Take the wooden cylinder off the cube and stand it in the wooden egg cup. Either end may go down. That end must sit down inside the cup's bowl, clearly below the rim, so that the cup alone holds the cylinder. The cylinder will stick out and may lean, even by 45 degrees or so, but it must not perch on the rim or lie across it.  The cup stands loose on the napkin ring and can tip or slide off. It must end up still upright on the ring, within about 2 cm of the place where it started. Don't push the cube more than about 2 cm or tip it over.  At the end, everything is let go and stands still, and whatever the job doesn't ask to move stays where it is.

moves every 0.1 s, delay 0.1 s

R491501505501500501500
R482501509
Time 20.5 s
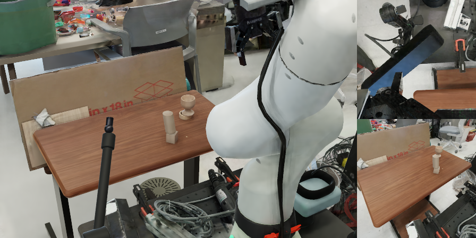C531 R553621522524596485411516458088e555530415

R462506520503500504500
R444510529504500506500
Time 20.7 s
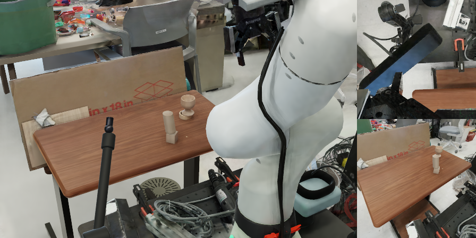C531 R550621523523596486411515457088e554530417

R430519538505500508500
R423527543505500508500
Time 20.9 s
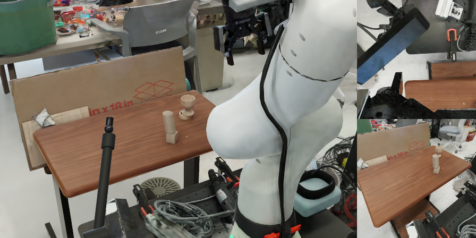C531 R538624529518598490411512457088e553529422

R422538544505500508500
R424546544504500509500
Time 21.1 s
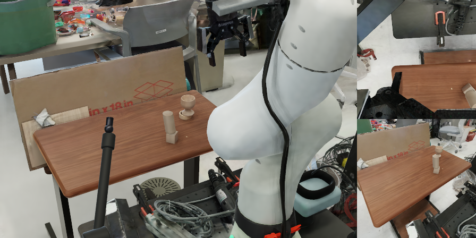C531 R529628533515599493411510456088e551528427

R428554542504500509500
R432558541504500509500
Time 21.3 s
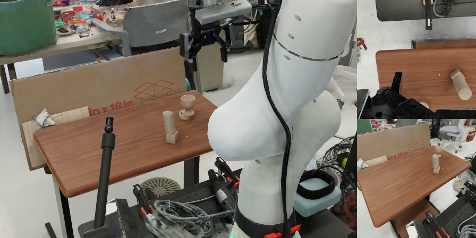C531 R518635539510599495411507455088e548528434

R440560537504501508500
R445560533504501508500
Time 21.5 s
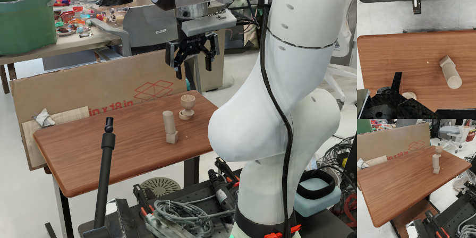C531 R508645543506600497411504454088e544529443

R456554528503501506500
R465548523502501505500
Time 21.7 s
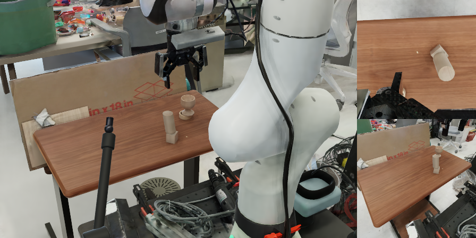C531 R501654547503600499411502454088e540530450

R475536518501501503500
R481526514
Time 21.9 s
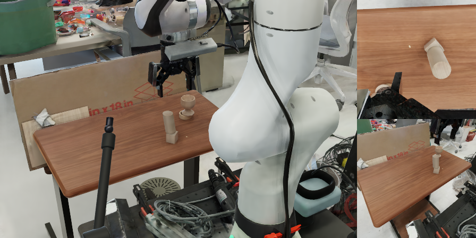C531 R498661549501600499411501454088e537532456

R487513511
R490505508
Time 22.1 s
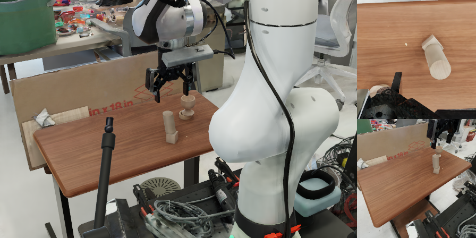C531 R496664550501600499412501453088e535533459

R492499506
R493498505
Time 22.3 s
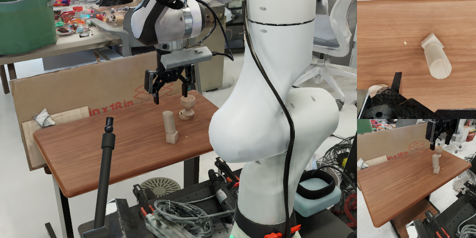C531 R496665551501600499412501453088e534534460

R494498504
R494498503
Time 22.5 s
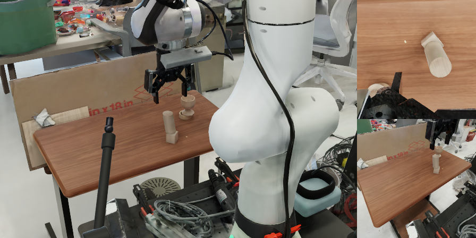C531 R496664551501600499411501454088e534534460

R495499502
R496500502
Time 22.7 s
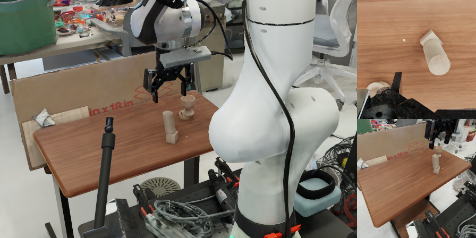C531 R495664552500600500411500454088e534534460

R498501501
hold
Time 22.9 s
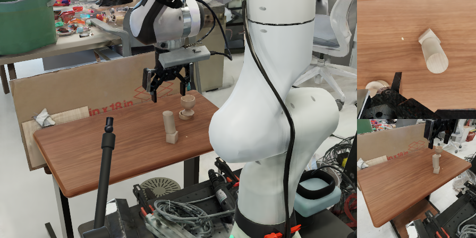C531 R494664552500600500411500455088e534534460

hold
hold
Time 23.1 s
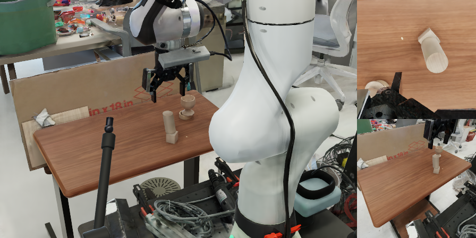C531 R494664552500600500411500455088e534534460

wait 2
R500508500498500497500
R499517500495500494500
R500529499492500489488
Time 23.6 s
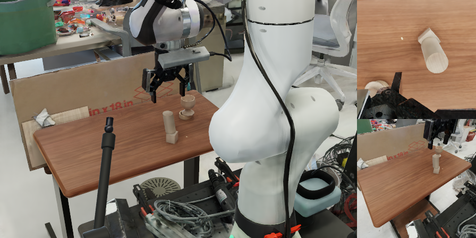C531 R494665552500600499411500455088e533534462

R503537498489500486488
R504538499491499487478
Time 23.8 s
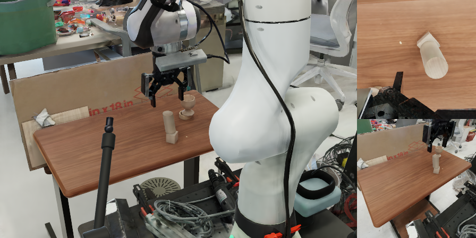C531 R494670551506600494410502456076e531537465

R506534501493499489488
R508525502496499492484
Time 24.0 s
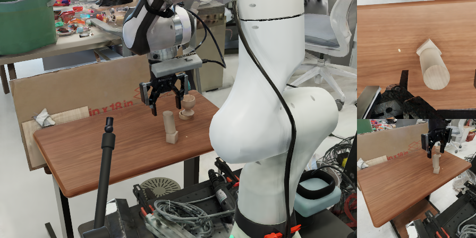C531 R493678550511599490411505455064e527540471

R509517501497499494494
R508507501498499496495
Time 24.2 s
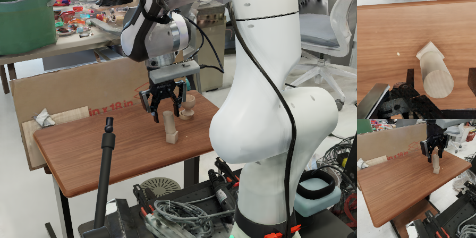C531 R493680550512599489411506455058e526541473

R508501501499499497500
R508497501500499497500
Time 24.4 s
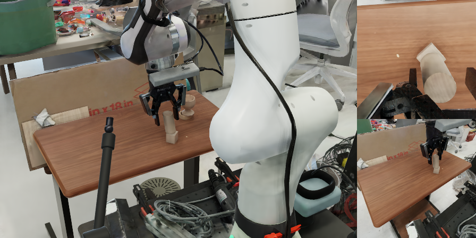C531 R493682550512599488411506455059e526542474

R508496500500499497500
R508496500500499497500
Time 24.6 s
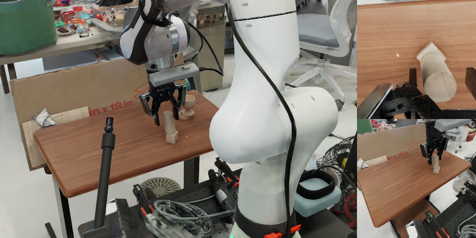C531 R493681551512599488411506455059e526542474

R508496500500499497500
R507497499
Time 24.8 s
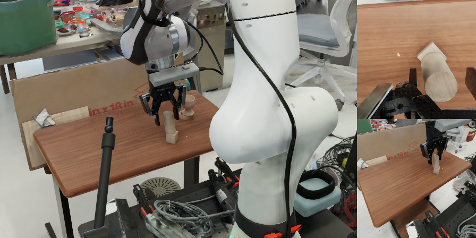C531 R494681551513598489411507455059e526542474

R505497499
R503497499
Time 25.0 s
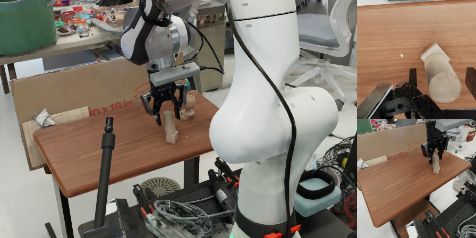C531 R495681551515598488411508454059e526542474

R501497499
R500497499
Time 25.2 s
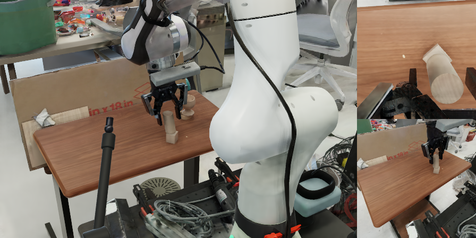C531 R495681551515598488411508454059e526542474

R500498499
hold
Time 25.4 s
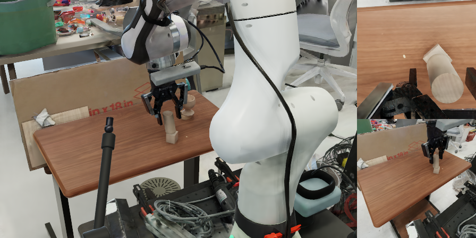C531 R495681551515598488411508454059e526542474

hold
hold
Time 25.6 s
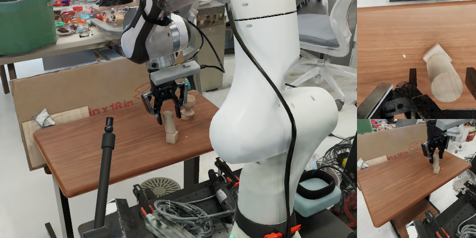C531 R495681551515598488411508454059e526542473

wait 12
R500500500500500500460
R500500500500500500460
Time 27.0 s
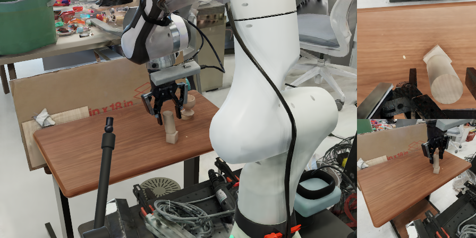C531 R495681551515598488411508454051e526542473

R500500500500500500460
R500500500500500500460
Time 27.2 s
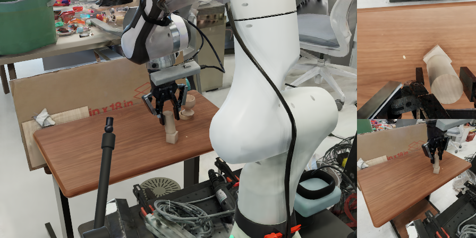C531 R495681551515598488411508454036e526542473

R500500500500500500464
R500500500500500500469
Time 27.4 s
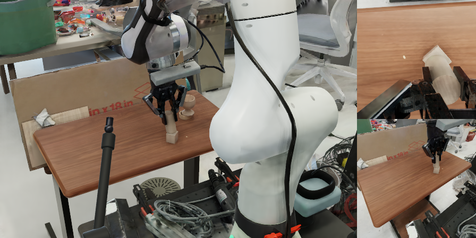C531 R495681551515598488411508454031e526542473

R500500500500500500469
R500500500500500500469
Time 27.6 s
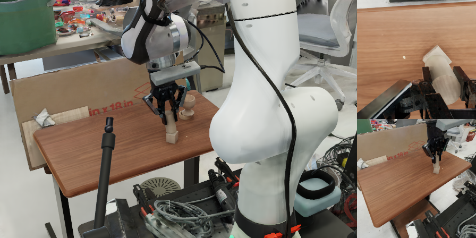C531 R495680551515598488411508454031e526542473

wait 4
R500491501
R500482502
R505466511502500503490
R509453521503500505490
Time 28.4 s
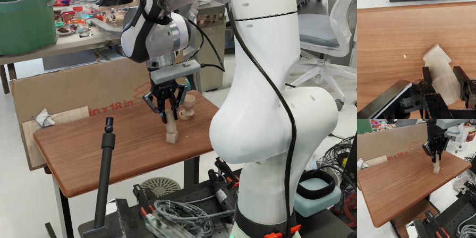C531 R495678551515598489411508455031e527541472

R518451538505500507490
R524454551505500509490
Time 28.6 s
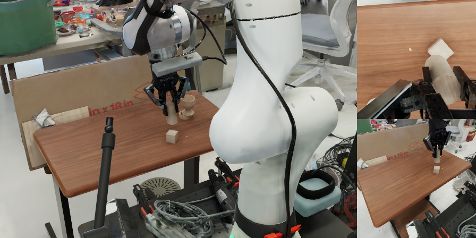C531 R498668557512599494411508456031e530538469

R528469559505499510490
R528484562504499510490
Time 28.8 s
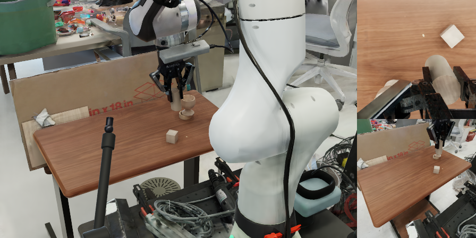C531 R504662565507600497410505456031e533538468

R522499557503498509490
R515510553503498507490
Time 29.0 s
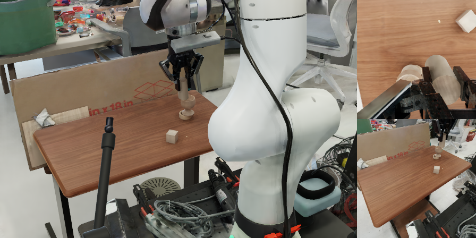C531 R508660571504600499410503457031e534538470

R507517544502498505490
R502519535501498504490
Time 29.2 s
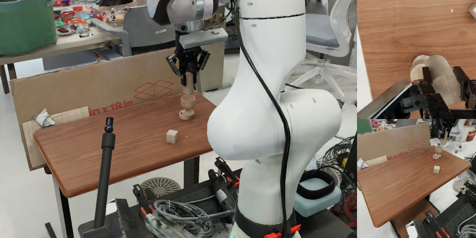C531 R511661576502600500410502457031e534540473

R497515526500498503490
R495511519500498503490
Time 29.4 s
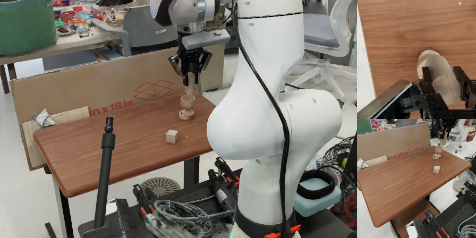C531 R511663579502600500410502456031e534541475

R495507515500498503490
R495505513500498503490
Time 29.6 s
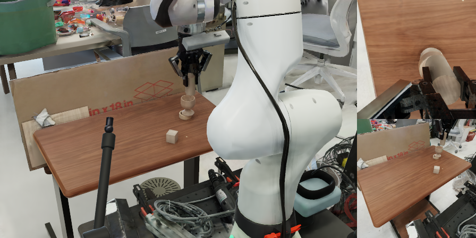C531 R511664580502600500410502456031e533542476

R496504511
R496505511
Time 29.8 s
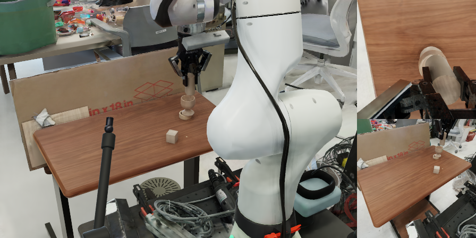C531 R511664581501600500410501456031e533542477

R497505509
R498505507
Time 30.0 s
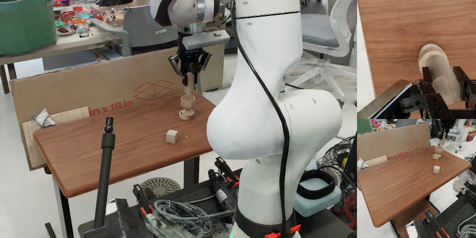C531 R511664582500600500411500455031e533543478

R498503504
R498501501
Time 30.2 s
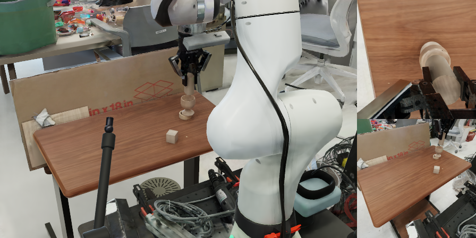C531 R510665583500600500411500455031e533544479

R498499499
R499498498
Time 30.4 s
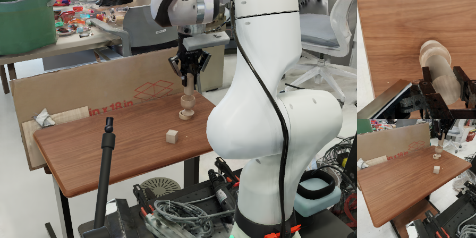C531 R510665583500600500411499455031e533544479

R500498498
R501498498
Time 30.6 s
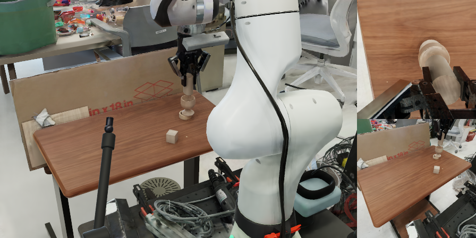C531 R510665583499600500411499455031e533544479

R501498498
R501498498
R501498498
R501498498
R501498498
R501499498
R501499498
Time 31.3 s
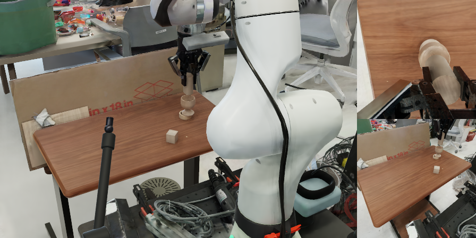C531 R510665583499600500411499455031e533544479

R501500497
R501500497
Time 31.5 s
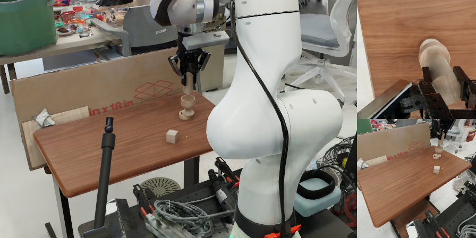C531 R510665583499600500411499455031e533544479

R501501497
R501501497
R501500498
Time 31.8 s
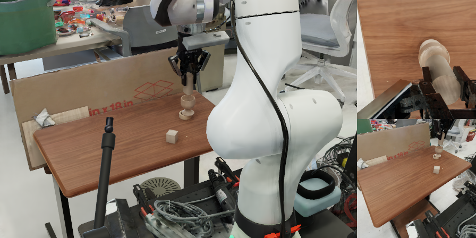C531 R510665583499600500411499455031e533544479

hold
hold
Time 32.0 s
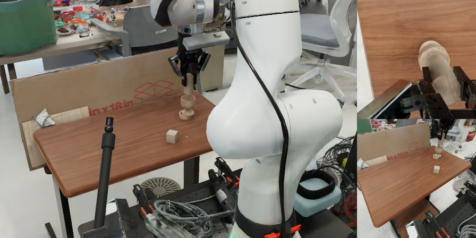C531 R510665582499600500411499455031e533544479

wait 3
R500503502
R499506503
R499507503
R499510504
R499512505
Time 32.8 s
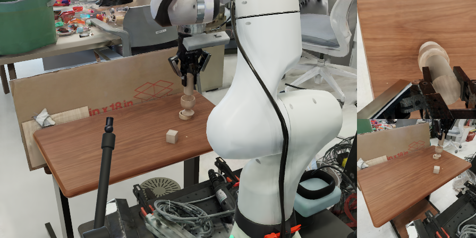C531 R510665582499600499411499455031e533544479

R499512506
R499511507
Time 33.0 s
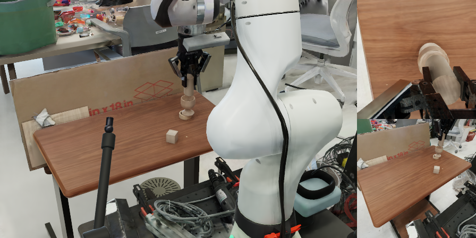C531 R510666582500600499411499455031e533544479

R498509507
R498507508
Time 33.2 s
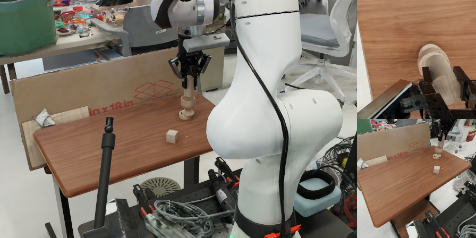C531 R510667582500600499411499455031e533544479

R498506508
R498506508
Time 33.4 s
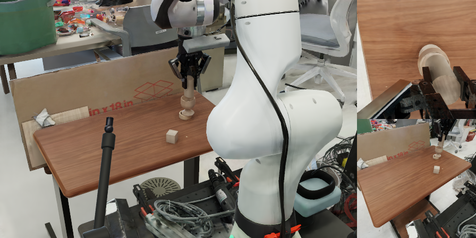C531 R510667582500600499411499455031e533544480

R498505507
R498507506
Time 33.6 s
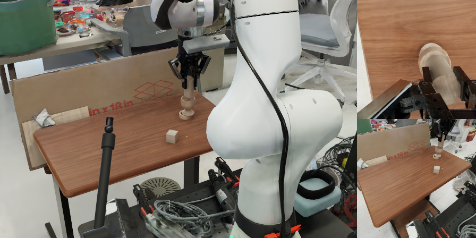C531 R510668583500600500411500455031e533545480

R498508505
R499506504
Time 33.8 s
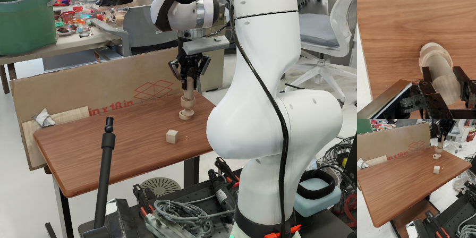C531 R510669583500600500411500455031e533545481

R499507503
R499507503
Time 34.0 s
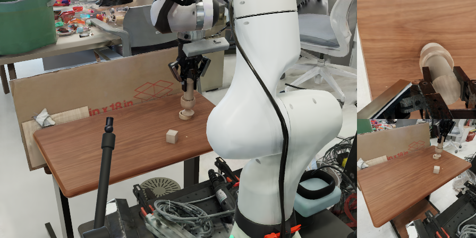C531 R510671583500600500411500455031e532546481

R499505503
R498506502
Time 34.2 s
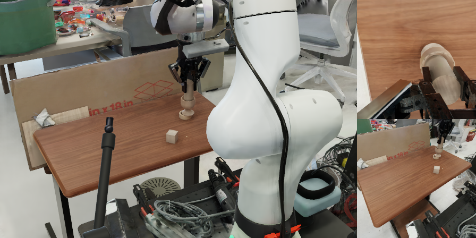C531 R510672583500600500411500455031e532546482

R497506502
R497505502
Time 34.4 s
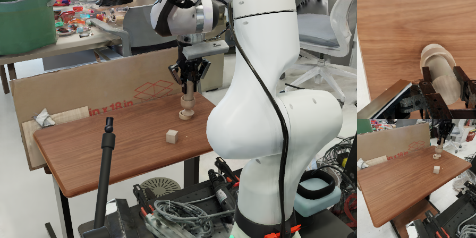C531 R510673583500600500411500455031e532547482

R497505502
R497503501
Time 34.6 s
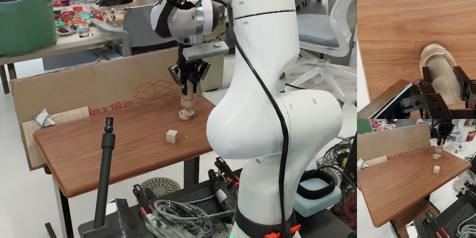C531 R510673583500600500411500455031e532547483

R497502501
R497502501
R497502501
R497502501
R497502501
R498502501
R498502501
R499502501
R499501500500500500525
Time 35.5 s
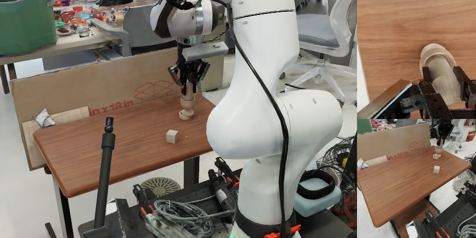C531 R510673584500600500411500455031e532547483

R499500500500500500525
R499494499500500500532
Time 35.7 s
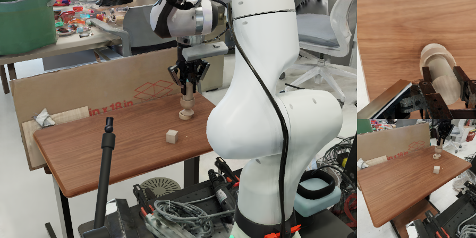C531 R509674583499600500411499455043e532547483

R500486500500500500524
R501471500500500500530
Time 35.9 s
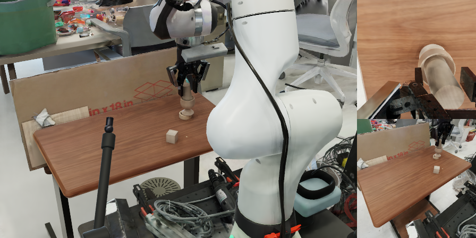C531 R509674584499600500411499455057e532547483

R502458499500501499521
R503451496499501499522
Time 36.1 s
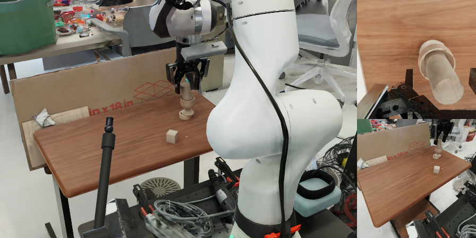C531 R508670585499600501411499455076e532547482

R504447493499500499513
R505454491499500499510
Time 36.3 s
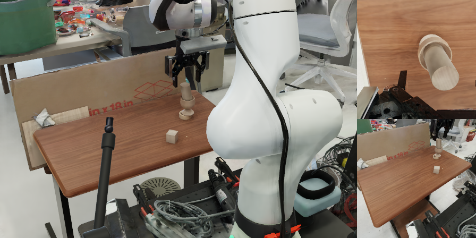C531 R508664586498600501411499455086e533545480

R506463490
R507475490
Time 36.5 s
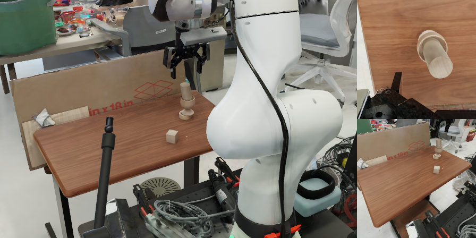C531 R508660586498600502411499455088e533544479

R507484490
R507489491
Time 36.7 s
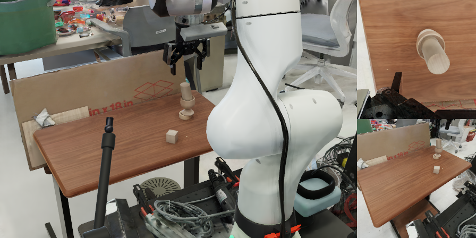C531 R508658586498600502411499455088e533543478

R507490491
R507490491
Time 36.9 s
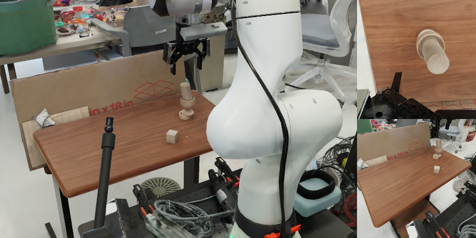C531 R508658586498600501411499455088e533543478

R507490491
R507490493
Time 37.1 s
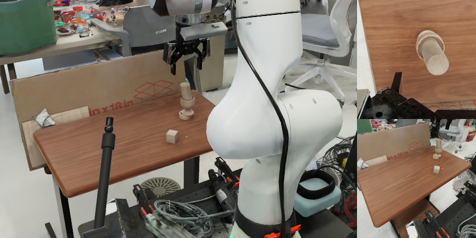C531 R508658585498600500411499455088e533543478

R506492494
R505495496
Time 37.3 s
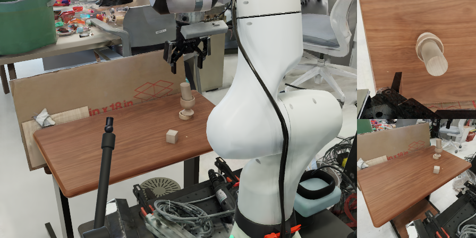C531 R509656584499600500411499455088e534542477

R503499497
R501502497
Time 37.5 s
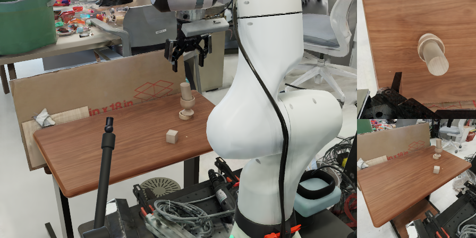C531 R509655584499600500411500455088e534542476

R500503498
R499502499
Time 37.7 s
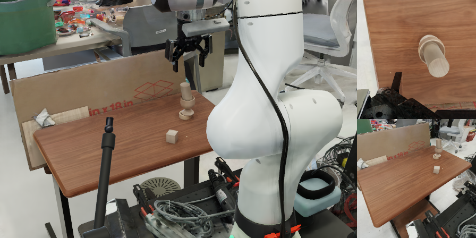C531 R510656583500600500411500455088e534542476

hold
hold
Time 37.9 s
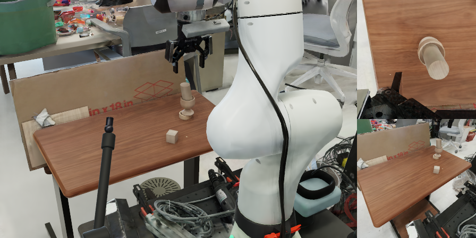C531 R510656583500600499411500455088e534542476

hold
hold
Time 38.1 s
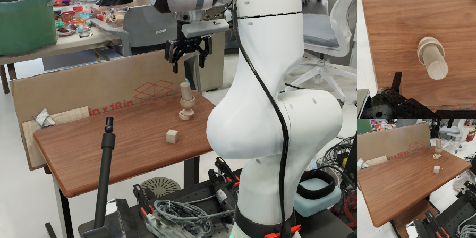C531 R509656583500600500411500455088e534542476

hold
hold
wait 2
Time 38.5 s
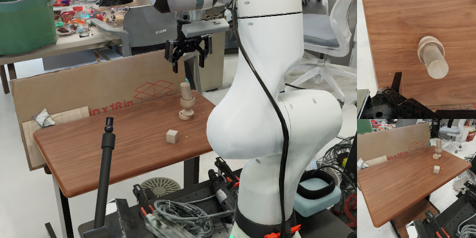C531 R509656583500600500411500455088e534542476

hold
hold
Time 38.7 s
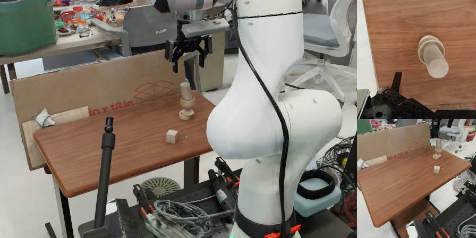C531 R509656583500600500411500455088e534542476

hold
hold
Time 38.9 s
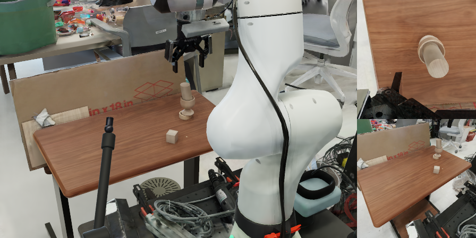C531 R509656583500600500411500455088e534542476

hold
hold
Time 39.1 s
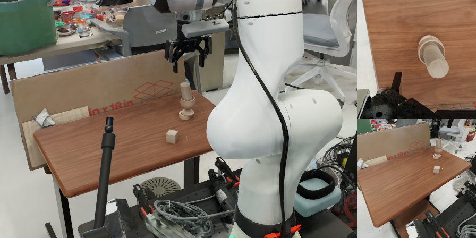C531 R509656583500600500411500455088e534542476

hold
hold
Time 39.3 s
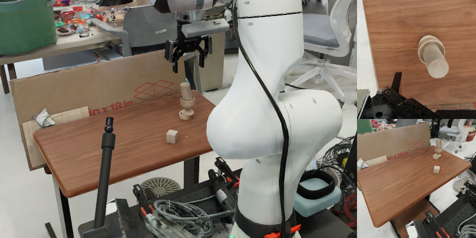C531 R509656583500600500411500455088e534542476

hold
hold
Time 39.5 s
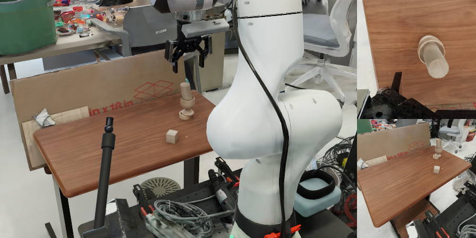C531 R509656583500600500411500455088e534542476

hold
hold
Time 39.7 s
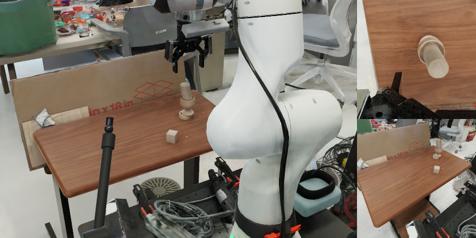C531 R509656583500600500411500455088e534542476

done
